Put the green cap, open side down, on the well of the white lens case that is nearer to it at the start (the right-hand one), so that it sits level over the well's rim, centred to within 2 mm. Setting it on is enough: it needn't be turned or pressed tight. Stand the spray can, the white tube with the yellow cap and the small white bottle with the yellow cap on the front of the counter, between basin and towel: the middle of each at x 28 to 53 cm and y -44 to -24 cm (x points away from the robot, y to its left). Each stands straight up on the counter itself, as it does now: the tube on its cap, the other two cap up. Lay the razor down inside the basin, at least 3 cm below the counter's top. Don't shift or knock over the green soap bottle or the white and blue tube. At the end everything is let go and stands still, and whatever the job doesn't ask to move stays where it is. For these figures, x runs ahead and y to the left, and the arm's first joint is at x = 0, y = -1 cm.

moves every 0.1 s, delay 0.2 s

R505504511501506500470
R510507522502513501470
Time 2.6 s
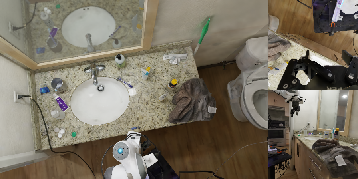C579 R509803226527596492420518443088e529731118

R516511534503520502473
R520513543504524502484
R515509535502519501493
R514509537502520501500
R513509540503521502500
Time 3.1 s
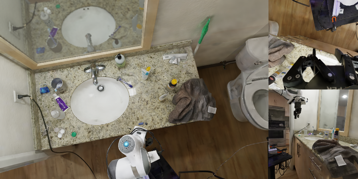C579 R513806233524597491411518458058e527729122

R510506533502517502500
R513507536502519502500
R515508539503522502500
R512506533503518502500
R514508536503519502500
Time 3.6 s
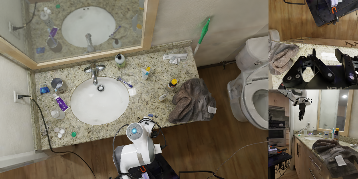C579 R518810244520597490404518479058e522726133

R515510540503522502500
R512507533502518502500
R514508537502519502500
R515510540503521502500
R512507534502518501500
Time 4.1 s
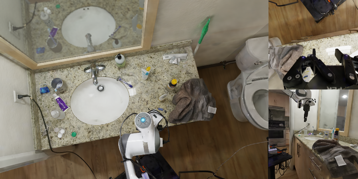C579 R523814255516598490401516503058e518725144

R515509537502519501500
R516510541503521502500
R513507534503517501500
R516509537503519501500
R516510540503522501500
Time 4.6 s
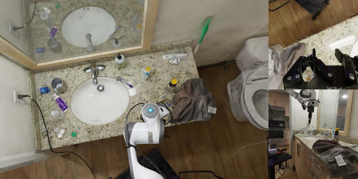C579 R528818267511599490404514525058e515725155

R513508533502518502500
R515509537502519502500
R517511541503521502500
R514508535503517501500
R516510538503519501500
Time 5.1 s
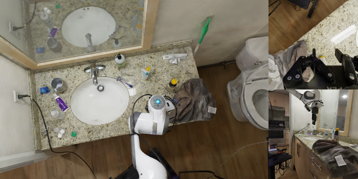C579 R532821277507599492412510547058e513728166

R517511541503521501500
R514508534502517501500
R516510538502519501500
R517511541503521501500
R514509535503517501500
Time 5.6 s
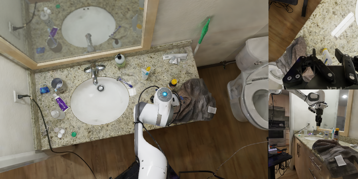C579 R537825289504600494425507565058e512732177

R515509535502516501500
R513508532502516501500
R513507531502515501500
R512507528502513501500
R508505521501509500500
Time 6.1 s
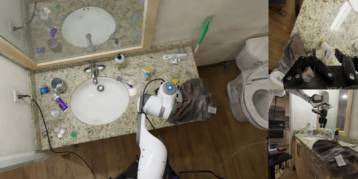C579 R542828299501600497440503580058e511737186

R507504518501508500500
R506503516501508500500
R506502515501508501500
R506502515501507501500
R506503514501507501500
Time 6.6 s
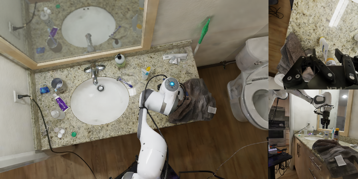C579 R544830305501600499448502586058e511740192

R506503514501507501500
R505503512500506501500
R504502510500504501500
R503501507
R502501505
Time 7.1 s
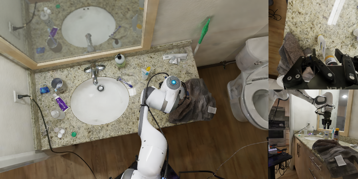C579 R546831308500600500454500589058e511742194

R501500504
R501500503
R501500502
hold
hold
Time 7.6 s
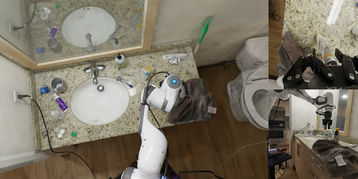C579 R546831310500600501455499589058e511743196

hold
hold
hold
hold
R500505499
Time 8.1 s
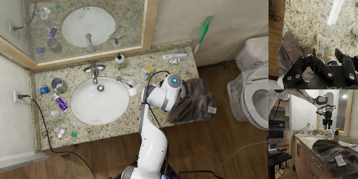C579 R546832310500600500456500590058e512744197

R501511498
R501519498500498500500
R501526497
R501529498501497500474
R501529499502497500474
R500525499502497500478
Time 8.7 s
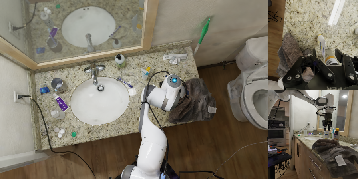C579 R547836309500600498456502590056e511745198

R499520499502497500488
R498514500503497500500
R498510500503497500500
R497506500503497500500
R497504499503497501500
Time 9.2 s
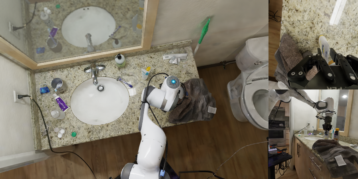C579 R547843309500600497456503590032e511747200

R497503499503497501500
R497503499502497501500
R497503499502497500468
R497502498502497500468
R498501498502498500471
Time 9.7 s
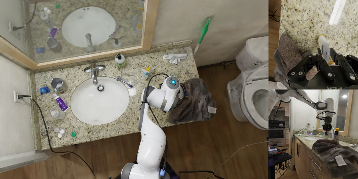C579 R547844309500600498456502590030e511747200

R498498497501499501481
R499492496500499501491
R499487497500500501492
R500479498500500500492
R500473498500500500492
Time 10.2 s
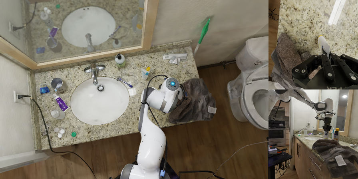C579 R547845309500600500454500589008e511746199

R495470486
R490469474
R485478461497500499492
R481487452497501499492
R479495447497502499492
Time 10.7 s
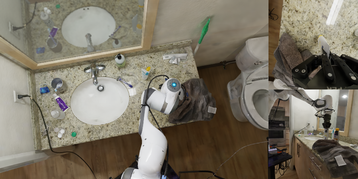C579 R546837308499600503453497588008e511742194

R484498457498503498492
R485500457499503498492
R486500457500503498492
R486500456500503498492
R489498461500503498492
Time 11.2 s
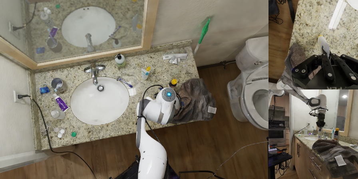C579 R538836293498600500452499588008e511734181

R492502468501503498492
R495506476501503498492
R498510482501503498492
R500510487500503498492
R501508491500503498492
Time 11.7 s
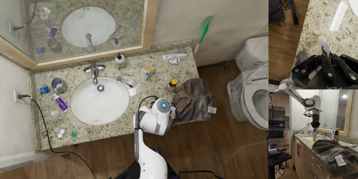C579 R532839280498600500451499587008e513729171

R503503495500503497492
R504501499501503497492
R504501501501504497492
R505501502501504498492
R505502502500503498492
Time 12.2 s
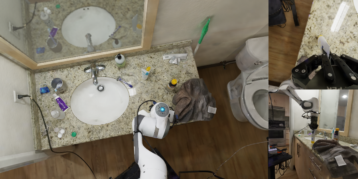C579 R531843277498600500451499587008e513729169

R506503503500503498492
R506501504500503498492
R506500505500503498492
R506498505500503498492
R506498506500503498492
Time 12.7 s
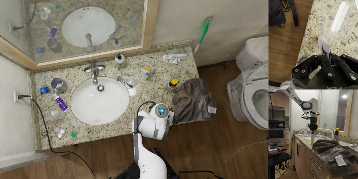C579 R531845276498600500452499587008e513729169

R506497506500503498492
R506497506500503498492
R505498506500503498492
R505498505500502498492
R504498505
R503499504
R502500503
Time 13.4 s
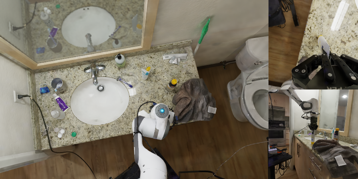C579 R532845276499600500454499589008e513729169

hold
hold
hold
hold
R499499498
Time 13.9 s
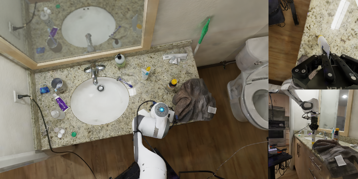C579 R532845278500600501454500589008e512729170

R499499498
R499499498
R499499498
R499499498
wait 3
R500502499
R500504499
R500505499
R500506499
R500506499500500500538
R500507499500500500538
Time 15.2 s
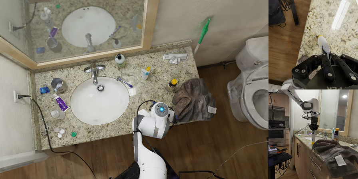C579 R532845277500600500454500589008e512729170

R500487499500500500536
R500468499500500500527
R506452511501497500540
R511441521502494500540
R518455531502491500537
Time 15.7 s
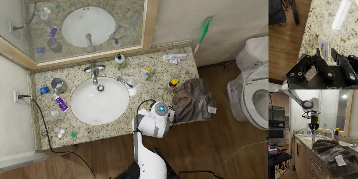C579 R533841278501600499453501589042e512729170

R523473538501488499528
R526490542500486499519
R520503536500489499509
R520508540500489500500
R521508543500488500500
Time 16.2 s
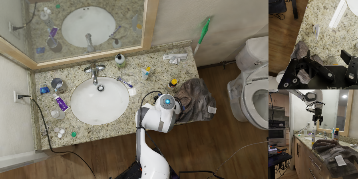C579 R539824288502600503445499583084e513730171

R524505547500487500500
R520505539500489500500
R520506541500489500500
R520506544500488501500
R522505549501486501500
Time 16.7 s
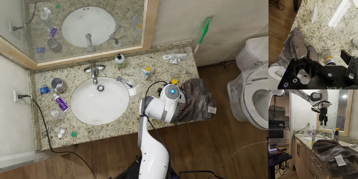C579 R546824300504600503435500576084e512735183

R518506540501489501500
R519507542501489501500
R518507542501488501500
R519506543501488501500
R519507541501489501500
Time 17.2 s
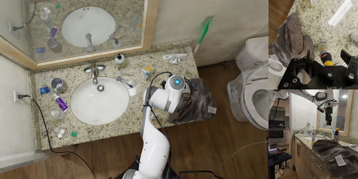C579 R553822312506600505426501567084e513742194

R514509532500492502500
R511510529501493502500
R509510526501493502500
R509509524501493502500
R508509522501494503500
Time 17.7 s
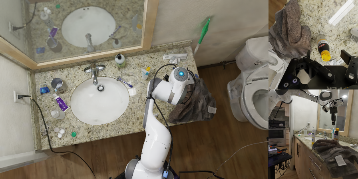C579 R558821321507600505420502560084e516750203

R508509520501494503500
R508510519501495503500
R507510518501495503500
R507510518501495503500
R505510516501495503500
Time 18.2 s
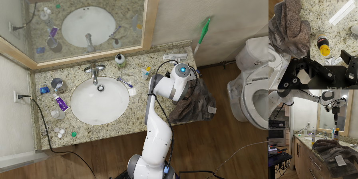C579 R561821326507600506417503556084e518756207

R504511514502496503500
R503511511502497503500
R502511509501497504500
R502510508501498504500
R502510507501498504500
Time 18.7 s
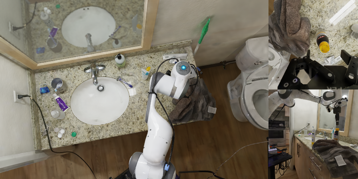C579 R562821328508600506416503554084e519759210

R503510506501498503500
R502507504
R500503503
R499500502
R498498501
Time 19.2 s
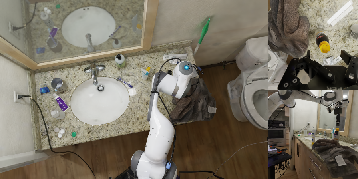C579 R563824330504600506415500553084e521761211

R499498500
hold
hold
hold
hold
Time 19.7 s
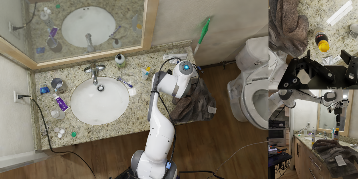C579 R562823331504600507415500552084e522762211

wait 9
R500507499
R500514499
R499522500
R499527501
R498529501501500499488
R499530502501500500488
R499528502501500500491
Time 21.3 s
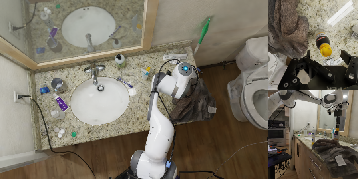C579 R563829330504600506415500553082e521762211

R499526502
R499522503
R498519504
R497514505
R497511505
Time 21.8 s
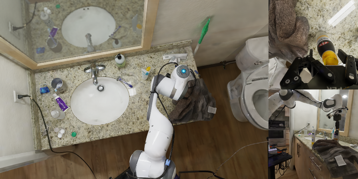C579 R563839329505600506416501553071e520762212

R497507506
R497504506
R498503506
R498503506
R498503506
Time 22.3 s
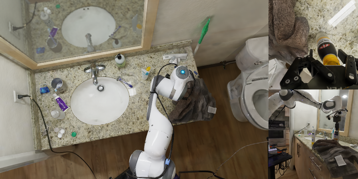C579 R563842329505600506416501554071e520762212

R498503505
R499502504501499500460
R500501502500499500460
R501500501500499500460
R501499501500500500460
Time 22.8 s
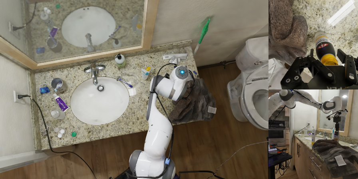C579 R562842330504600507415500553063e520763212

R501494501500500500460
R501489501500500500460
R501481501500500500460
R501472501
R493467492
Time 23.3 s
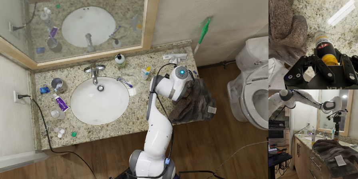C579 R562842330504600507415500553051e520762212

R485464483
R475471471
R466479461
R461487453497501499490
R471492460498502499490
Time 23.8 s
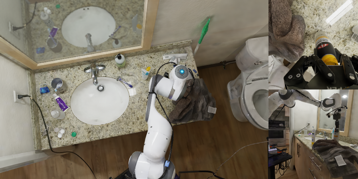C579 R558835330503600509414498551051e518759210

R472494458499503499490
R473495456499503499490
R470495452499503498490
R476493460499503498490
R474492459500503498490
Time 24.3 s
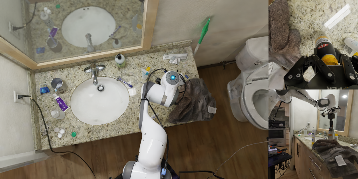C579 R546834321503600508414499551051e513748201

R473492458
R470494454
R477493461
R475493460
R474493460
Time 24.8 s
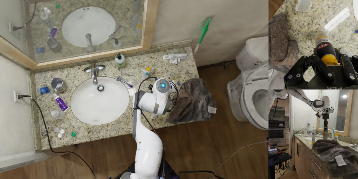C579 R535835310504600507414499551051e509740191

R470493457
R477493464
R475492463
R474493462
R470493458
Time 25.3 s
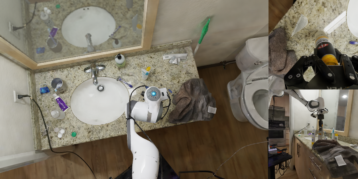C579 R524835300504600507414500551051e508734182

R476493465
R474493464
R474493464
R474493464
R476493467
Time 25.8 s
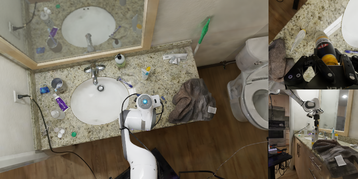C579 R514836291504600506414500552051e508730173

R483499473
R490504479
R495507483
R497507487
R498505489
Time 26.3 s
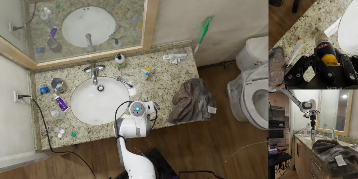C579 R506838283504600506414500552051e509728167

R498500491
R499500493
R500500494
R501499495
R501500495
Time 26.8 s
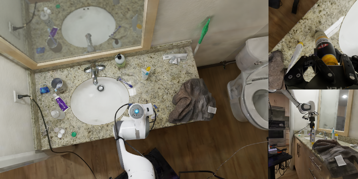C579 R505842281504600506414500552051e509728167

R501501496
R501500497
R501500496
R501500496
R501500496
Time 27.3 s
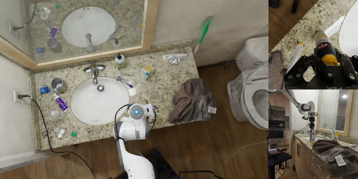C579 R505843281503600507414499552051e509728167

R501500496
R501500496
R501500495
R501500495
R502500496
R502500496
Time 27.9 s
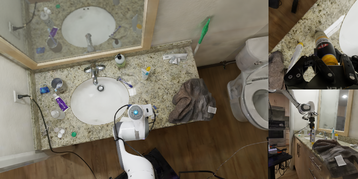C579 R505843281505600508415500553051e509728167

R502500497
R502500497
R501500498
hold
hold
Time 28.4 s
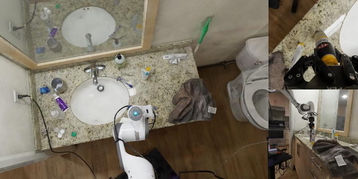C579 R505843280505600508415500553051e509728166

hold
hold
R500500499499499500533
R500500499499499500533
R500500499499499500533
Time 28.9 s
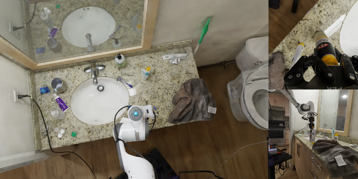C579 R505843280505600508415500553051e509728166

R500499501500499500525
R500497502500499500516
R500497503500499500507
R500497503
R500497503
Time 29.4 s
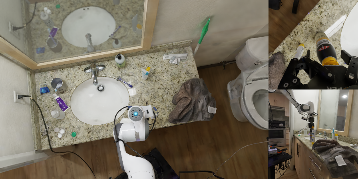C579 R505843279505600507415500553084e509728166

R500497503
R500498502
hold
hold
hold
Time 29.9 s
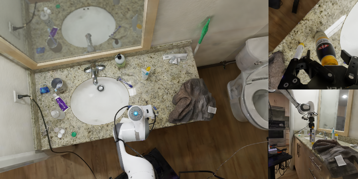C579 R505843279505600507415500552084e509728166

R500481500
R500462500
R502441505500500501474
R505428508501500500474
R512442519502502504477
R518462529503504508487
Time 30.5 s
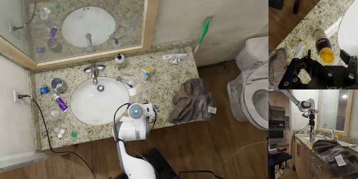C579 R506832280504600506415500553075e510727164

R523482537503506511500
R518497531502505509500
R519505536501505508500
R518508541501505509500
R521507547502505510500
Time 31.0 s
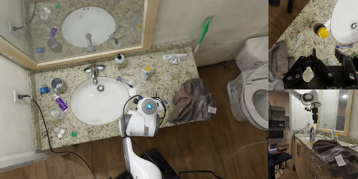C579 R512817288495599511418490556057e512727163

R519507541501505508500
R521507542501505508500
R521507545502505509500
R524506549502506510500
R521507541502505508500
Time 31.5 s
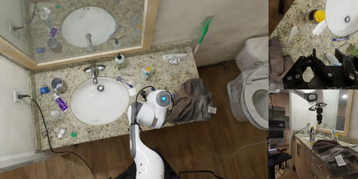C579 R519817300484598514423479560057e511730174

R523508543502505508500
R523509545502505509500
R525508550502506510500
R522509542501505508500
R523510544502505508500
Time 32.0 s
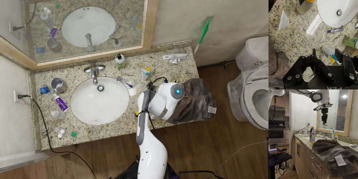C579 R526817313474595518430468564057e512736185

R523510547502505510500
R525509551503506511500
R523510543502505509500
R522514545502506510500
R520517549502506512500
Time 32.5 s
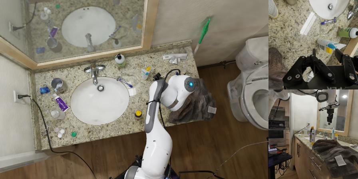C579 R533816326465591523437459566057e516745197

R520518554503507514500
R518518544502507511500
R509528540501506507500
R497535537500505505500
R488540538499505504500
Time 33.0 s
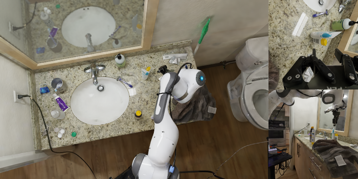C579 R539819339455585528445449567057e523758208

R491534532499505503500
R491536529500505503500
R492535526500505502500
R491534525500506502500
R495528522501506502500
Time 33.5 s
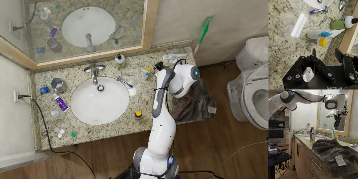C579 R533829347454585526445449567057e524769215

R496527520501507502500
R498525518501507502500
R499524517501507502500
R501520515501506502500
R502519514500506502500
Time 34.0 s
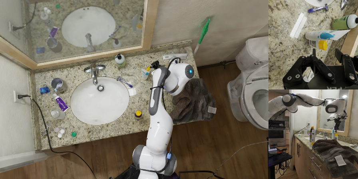C579 R528836350454585526445449566057e524775218

R502518513500506503500
R502519513500507503500
R502519512500506503500
R502519513501506502500
R503518513501506502500
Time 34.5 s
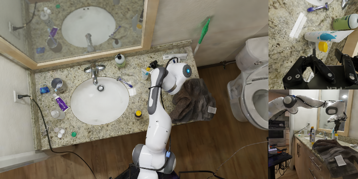C579 R526839352453585526445449567057e523777219

R504516512501507502500
R505514511501507502500
R506512510501507502500
R506511509500506503500
R506511508500506503500
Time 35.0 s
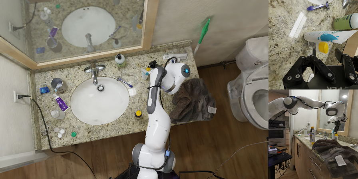C579 R525841353454585526445449566057e523779220

R506511508500506503500
R506510508501505502500
R505507506501504502500
R503503503
hold
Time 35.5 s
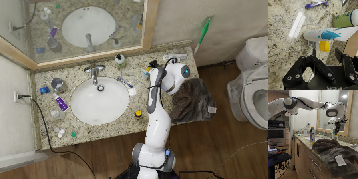C579 R526844355454584528449448569057e523781220

R500497500
R499497499
R499498499
hold
hold
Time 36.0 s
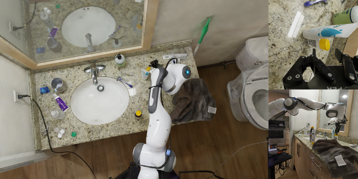C579 R527844356453583530451447569057e524781220

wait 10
R496505500499500499500
R493510502
R490517504499501497500
R488522506499501496500
R489525508499502496500
R491526509499502496500
R495523508499502497500
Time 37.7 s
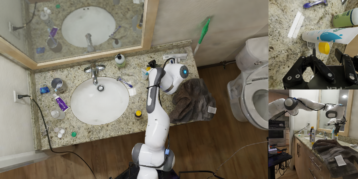C579 R523846356453584529450448569057e523782221

R499518508500501497500
R502512508
R503508508
R503506508501501497493
R504506508501501498492
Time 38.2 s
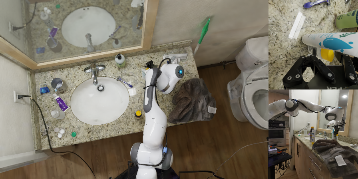C579 R520852356454584528450449570057e521784221

R503506507501501498489
R503505507501501498494
R503503507501501498488
R502500506501501498492
R502497505500501499486
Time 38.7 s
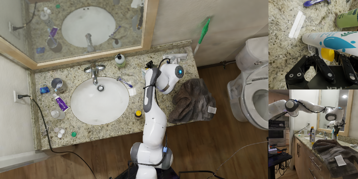C579 R521853357455585528450450570043e521785222

R502498503500500499492
R502499502500500499466
R502499501500500499472
R502498501500500500476
R502497501500500500479
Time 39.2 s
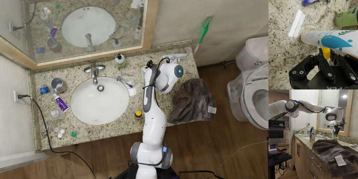C579 R521852358456585529449450570023e521786222

R505494501501500499479
R507491501501500498479
R512485500502500497490
R516479499503500496490
R519472496504500496490
R521466492504499495490
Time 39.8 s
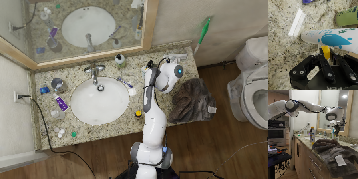C579 R522851359458585530449450570021e521785222

R521463487504499495490
R520463483503498496490
R514473484502498497490
R507483485501498498490
R503493488
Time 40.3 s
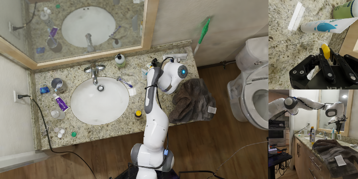C579 R529841359462586535447449568021e521779220

R500498490
R500499491
R499497492
R500497492
R501499493
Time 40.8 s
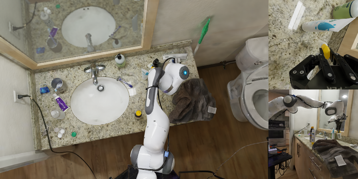C579 R531838357463586536446449567021e521775218

R502502494
R502504497
R501504499
R500502501
R499500502
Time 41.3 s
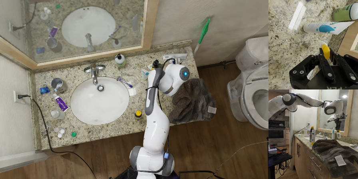C579 R531837355463586535445449567021e520772217

R499499503
R500499503
R500499502
R501499502
R500499502
R500499502
R500499502
R500500502
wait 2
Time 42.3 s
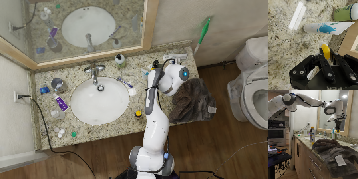C579 R531837355463586535445449567021e520772217

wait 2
R509501489496501499490
R518501476493502498490
R522501470491503498490
R518500458489503497490
R512498448487504497490
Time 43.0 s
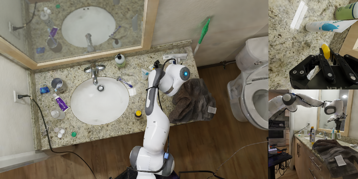C579 R534838354466588534445452568021e520771217

R506497440485504497490
R499496449488503499490
R487497449488503499490
R478500447487504499490
R471503443485504498490
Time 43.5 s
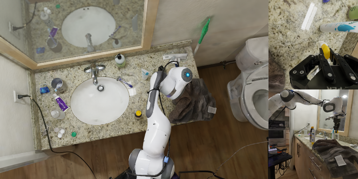C579 R540838342472593524445465576021e518764213

R474502452488503499490
R471501452489503499490
R469501451489504499490
R466502447488504499490
R470500455490503500490
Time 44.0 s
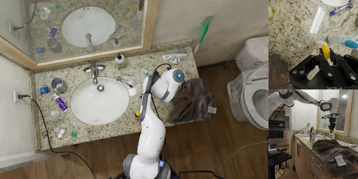C579 R533840330477597512447477582021e512756208

R469500454490503499490
R469500452489503499490
R467501448488503499490
R471500455490503499490
R475506460492502500490
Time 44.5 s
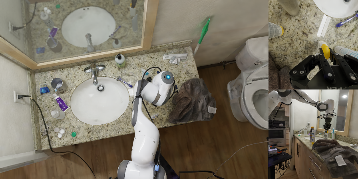C579 R523841319481598502450489586021e507751203

R480510464493502500490
R483513467493502500490
R486513470494502500490
R488509475496501500490
R491507480
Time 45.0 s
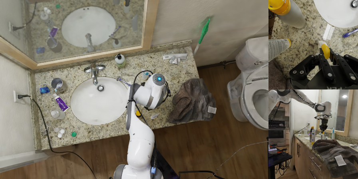C579 R515845310483598493452498588021e503748200

R494506485
R496506487
R497504489
R496505489
R496505490
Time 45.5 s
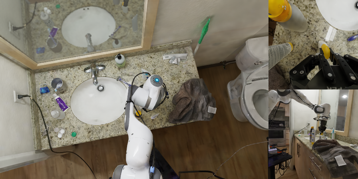C579 R513849307484598491452501588021e502748200

R495506491
R495507491
R494505492
R494504492
R494504492
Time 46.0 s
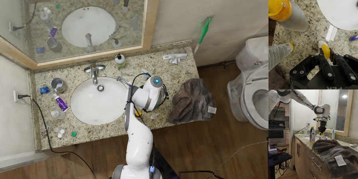C579 R514851306484598491453501588021e502748200

R494504492
R494504492
R494504492
R495504492
R495504493
R495504493
R495504493
R496504494
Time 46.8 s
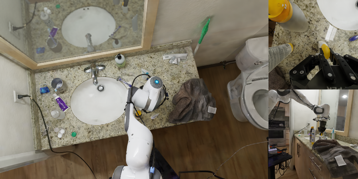C579 R514851306484598492453500588021e502747199

R496504495
R497504495
R497504495
R499502498
R501500501
R501501501499500501531
R501501501499500501531
R501501501499500501531
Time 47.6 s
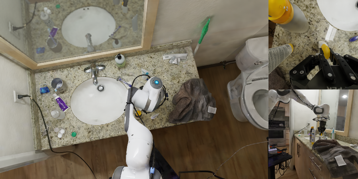C579 R513851305484598492453500588021e502747199

R501499502499500501522
R501498504500500501513
R501497504
R501497504
R500497504
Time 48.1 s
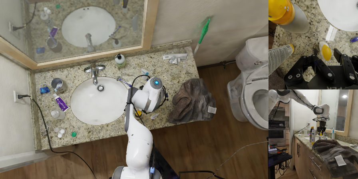C579 R513852305484598491453500588052e502747199

R500498503
R499499502
hold
hold
hold
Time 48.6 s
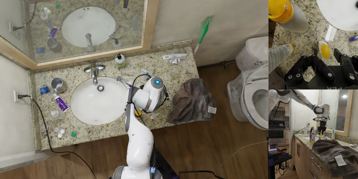C579 R514851306483598492453500589052e503747199

R500481501
R499461501
R491455509500506500500
R484456515500513499500
R476471522500520498500
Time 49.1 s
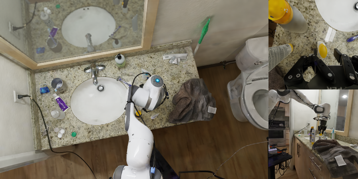C579 R512847307482598491453500588052e503747200

R470486527499524498500
R474498523499520498500
R473509526499521498500
R473515529499523497500
R479512525499519497500
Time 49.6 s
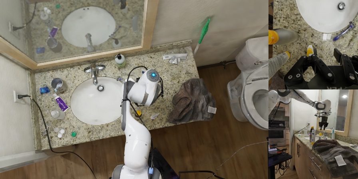C579 R504837315480598495472499596052e501749201

R478517528500521497500
R477521530501523497500
R482518526501520498500
R482523527502521497500
R481526529502523497500
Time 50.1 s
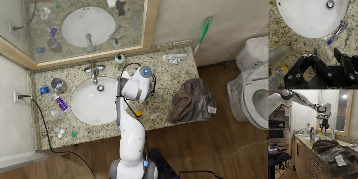C579 R495843322480598497495502600052e498756206

R484522525502520497500
R484523525502519497500
R485521524502518497500
R487519523502517497500
R488516521502516497500
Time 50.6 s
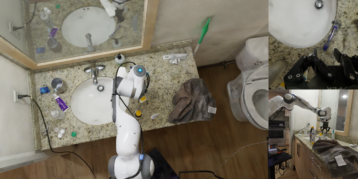C579 R489852329481598501517503598052e495763211

R492510517503511498500
R494508516503510498500
R495506514503509498500
R495505513503509498500
R495505513503509497500
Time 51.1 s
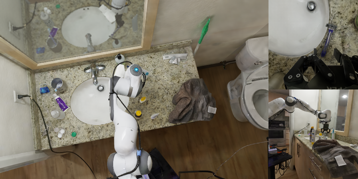C579 R485858333481598503530503595052e493769214

R495505512502509497500
R494505512502508497500
R494505512503508498500
R496504510503506498500
R498501508503505498500
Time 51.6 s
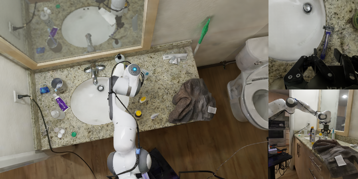C579 R483861336482598504537503593052e493772215

R499499507502504498500
R499498507502504498500
R499498506502504498500
R500498505502503498500
R501499505502502498500
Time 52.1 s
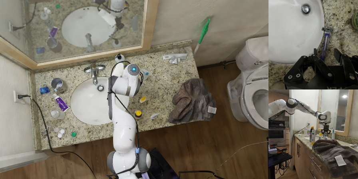C579 R482862337482598505539503592052e492773216

R500499503502502498500
hold
hold
hold
R501501498
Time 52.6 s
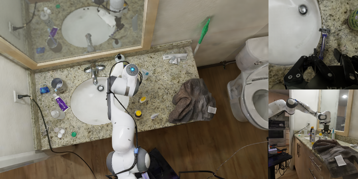C579 R482861338484598507542500591052e491774216

R502501498
R501500498
R500500498
hold
R500499498
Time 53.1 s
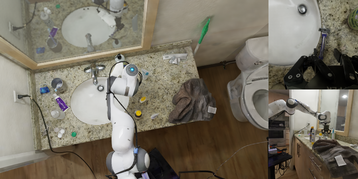C579 R482861338485599507542500591052e491774216

R499499498
R499498499
R499498499
R499498499
R499498499
R499498499
R499498499
R499499498
R499499498
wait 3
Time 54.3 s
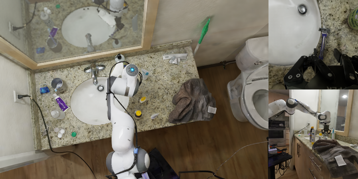C579 R482861338484598508542500591052e491773216

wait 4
R501507500
R501514500
R500522500
R500527501
R501527503
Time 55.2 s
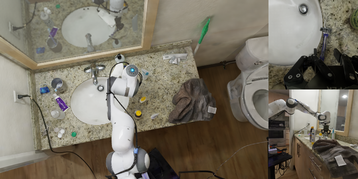C579 R482863337484598507542500591052e491773215

R502527505
R502522506
R502518507
R502512507
R502508507
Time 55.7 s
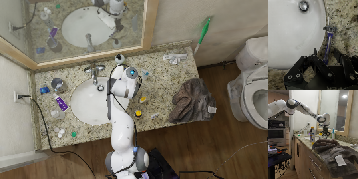C579 R482870336484599506542501591052e490775216

R502506507501500500478
R502506507501500500478
R502506507501500500460
R502505507501500500462
R501504506500500500471
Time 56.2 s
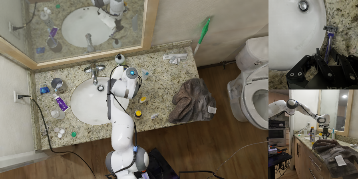C579 R482872336484598507542501591033e490775216

R500502506500500500481
R500496504500500500489
R499491502500500500489
R499483501499500500490
R499475499
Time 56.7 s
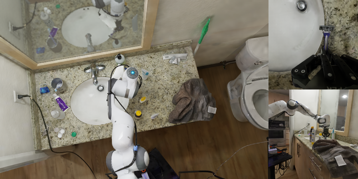C579 R483872338484598508542500591011e490777217

R495465494499498500490
R491457488498497500490
R480463478497493499490
R470472469497489498490
R463483462497486497490
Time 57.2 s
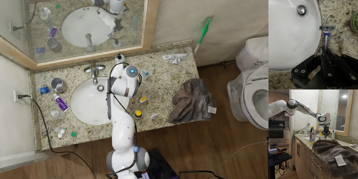C579 R480865339482598509540498592011e490775216

R473492464497489497490
R473498462497488498490
R474501462498487498490
R471503461498485498490
R478501467499489498490
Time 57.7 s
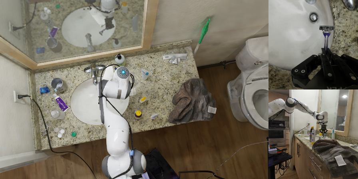C579 R467861333482598506526499597011e486770212

R478506467499488498490
R478511467499487498490
R475517465499485498490
R482512471500488498490
R483515471500488498490
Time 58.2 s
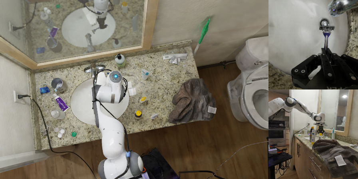C579 R456865325481598502510500600011e482767209

R483519471500487498490
R481524470500486498490
R487518475500489498490
R486520476500488497490
R485524476500487497490
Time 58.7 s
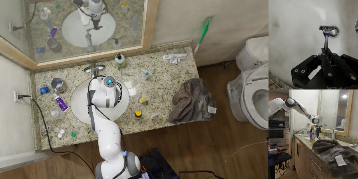C579 R447874317480598499494500600011e479767208

R481530475500485497490
R486524480500489497490
R490530484501491496490
R494533487501492496490
R495537487501493497490
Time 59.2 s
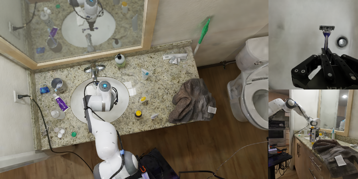C579 R439883311480598496480500598010e477769208

R497532489500494497490
R500528492500496497490
R502523495500497497490
R502519498
R501516499
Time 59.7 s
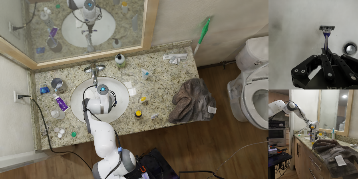C579 R437896308481598495474500596010e474775209

R501514500
R500510501
R501509501
R500508501
R500506501
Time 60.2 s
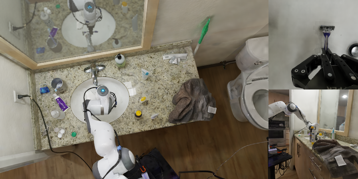C579 R437902307483598494473501596010e474778210

R500507501
R500507501
R501505501
R501503501
hold
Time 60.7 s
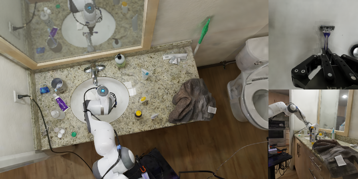C579 R437904307483598495473501596010e473780211

hold
hold
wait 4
R501500499500500500520
R501500499500500500520
R501500499500500500519
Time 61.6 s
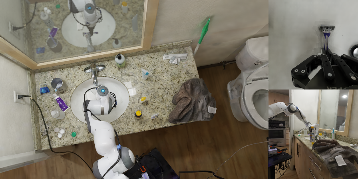C579 R437905307483598495472500596011e473780211

R501500499500500500510
hold
hold
hold
hold
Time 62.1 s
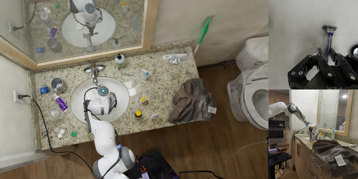C579 R437905307483598495472500596030e474780211

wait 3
R499480497500500500532
R497461494500500500532
R488444480501497498529
R480434464501493497519
R472433446500491495510
R480451450499494496500
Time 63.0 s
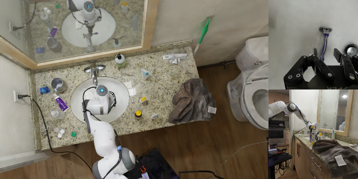C579 R435897308483598497470498595056e474776209

R482455446498494495500
R484456444499494494500
R481452441499493493500
R479455441500494494500
R480461443499494495500
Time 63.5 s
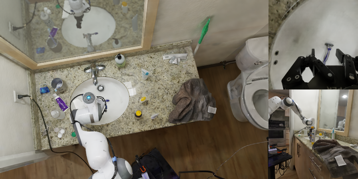C579 R423880294487599498457497590062e471760197

R484468447499495495500
R494477460499498496500
R494482462499498496500
R491485461500498496500
R486486457500497496500
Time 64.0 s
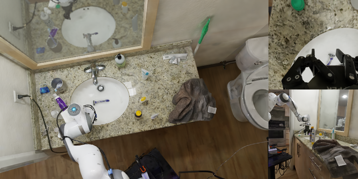C579 R412869277492600498447497585062e470750186

R488488463500498496500
R486490462500498497500
R485491462501498497500
R483493459501497497500
R486493465501498497500
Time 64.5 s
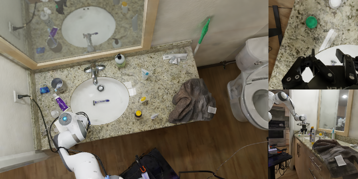C579 R405867264495600498441499581062e469746180

R487495468501498498500
R489497473501499498500
R491499476
R492499479501500499500
R494498482
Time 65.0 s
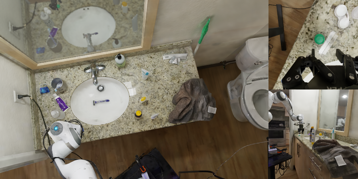C579 R398867253499600498435500576062e468745175

R497497487
R500498491
R502500495501503499500
R503502496501503499500
R502504497501503500500
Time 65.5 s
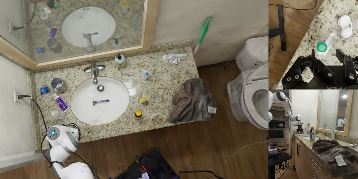C579 R395869248499600499434501575062e466745173

R501506498501503500500
R501505498501503500500
R501504499501503500500
R500502499501503500500
R500501500500503499500
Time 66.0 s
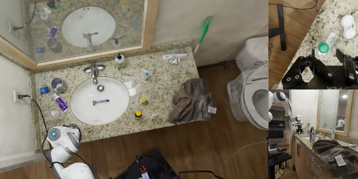C579 R396871247500600499433500575062e466745173

R500500500500503499500
R500500500500503499500
R498504500500503499500
R497507500
R498510501
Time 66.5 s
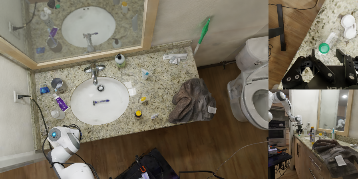C579 R396871247499600500434500575062e466745173

R498511503
R498508504
R497504504
R497501504
R496500504
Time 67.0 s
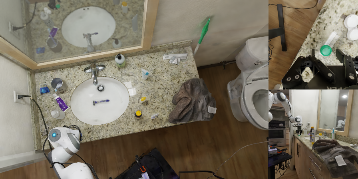C579 R396874246501600499435501576062e465746174

R496499504501501501484
R496499504501501501484
R497500503500501501460
R498500502500500500460
R498501501500500500460
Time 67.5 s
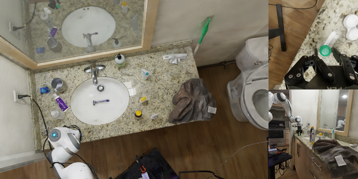C579 R395874247500600500435500576047e465746174

R499500500500500500461
R499494500499500500468
R500488499499500500468
R501480499499500500468
R503473497
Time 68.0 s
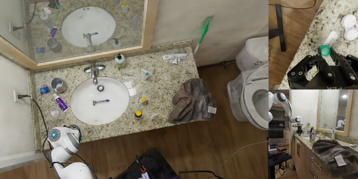C579 R395874248500600501435499576032e464746174

R493469498
R483467500
R473475502
R469485504
R470495506
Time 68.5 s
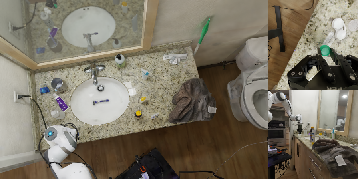C579 R390866249499600501436499576032e464746173

R473502506
R477505506
R483504504
R488505503
R491505501
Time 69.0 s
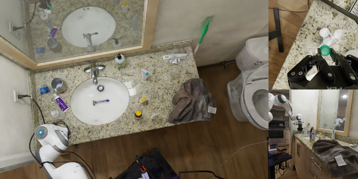C579 R380864251499600501435498576032e460750174

R493506500
R494506500
R495506500
R495506499
R497504499
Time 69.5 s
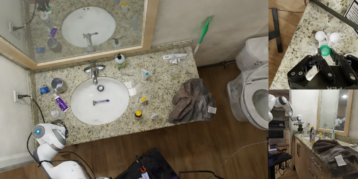C579 R377866253499600502435498576032e457754176

R499502498
R500500498
R501499498
R501498497
R502498497
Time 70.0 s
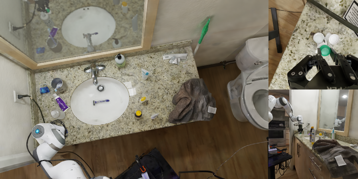C579 R375868253500600502435498576032e456756176

R501498498
R502499499
hold
hold
hold
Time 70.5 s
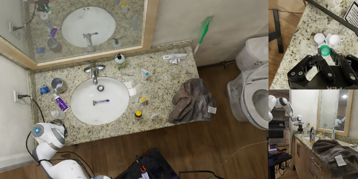C579 R375868252500600500436500576032e456756177

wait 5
R501502500
R501505500
R501506500
R501507500
R501509500
R501510500
R501510500
R501510500
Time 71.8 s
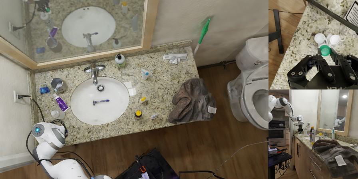C579 R375869252500600499436501577032e456756177

R500510501
R500510501
R499510501
R499509502
R499507502
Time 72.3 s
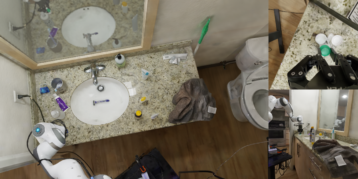C579 R376870252501600499436502576032e456757178

R499506502
R498506503
R498506503
R499505502
R500504501
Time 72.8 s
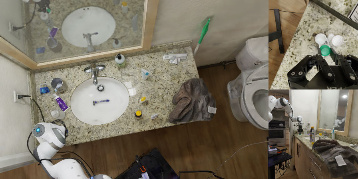C579 R376871252501600499436502576032e455757178

R500503500
R501503499
R501503499
R501503499
R501501500
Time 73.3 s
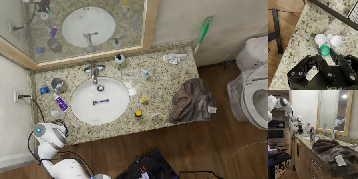C579 R375872253500600500436500576032e455758178

R500500500
R500500500500500500514
R500500500500500500511
R500500500500500500511
R500499500500500500505
R499498501
R499497501
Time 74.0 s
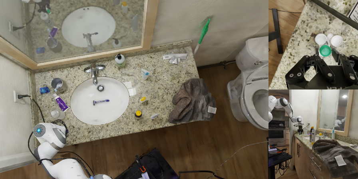C579 R376872252500600500436500576043e455758178

R499497501
R499497501
R499497501
R499497501
R499497501
R501478500
R503460500
R516442499
R530431499
R540434499
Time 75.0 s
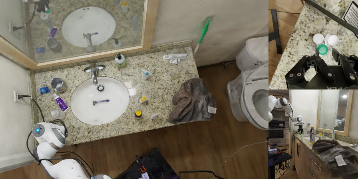C579 R374867253498600501436498577043e457756177

R546443497499499497500
R539465493499498497500
R528484491499498497500
R519498491499498497500
R514504492500498497500
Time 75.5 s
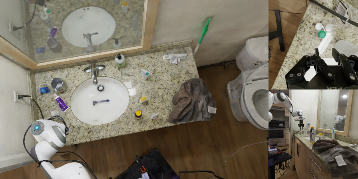C579 R382845256497600500437498577043e465746174

R512504494500498497500
R510502495500498497500
R507500496
R505498496
R503498497
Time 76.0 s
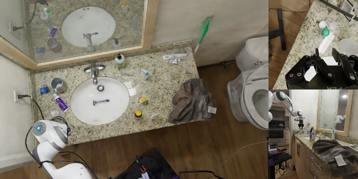C579 R386846254499600500436500577043e467744173

R502498498
hold
hold
hold
hold
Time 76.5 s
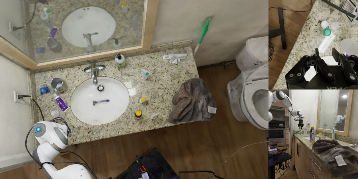C579 R387845253500600500435500576043e468743172

hold
hold
hold
hold
hold
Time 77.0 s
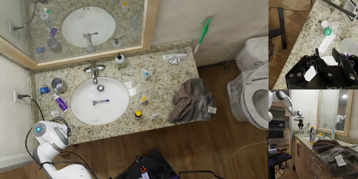C579 R387845253500600500435500576043e468743172

hold
hold
hold
hold
hold
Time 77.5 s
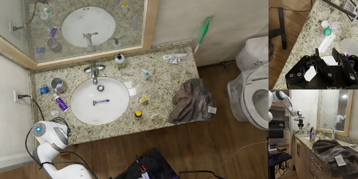C579 R387845253500600500435500576043e468743172

hold
hold
hold
hold
hold
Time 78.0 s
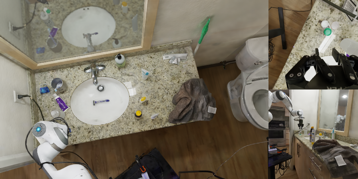C579 R387845253500600500435500576043e468743172

done
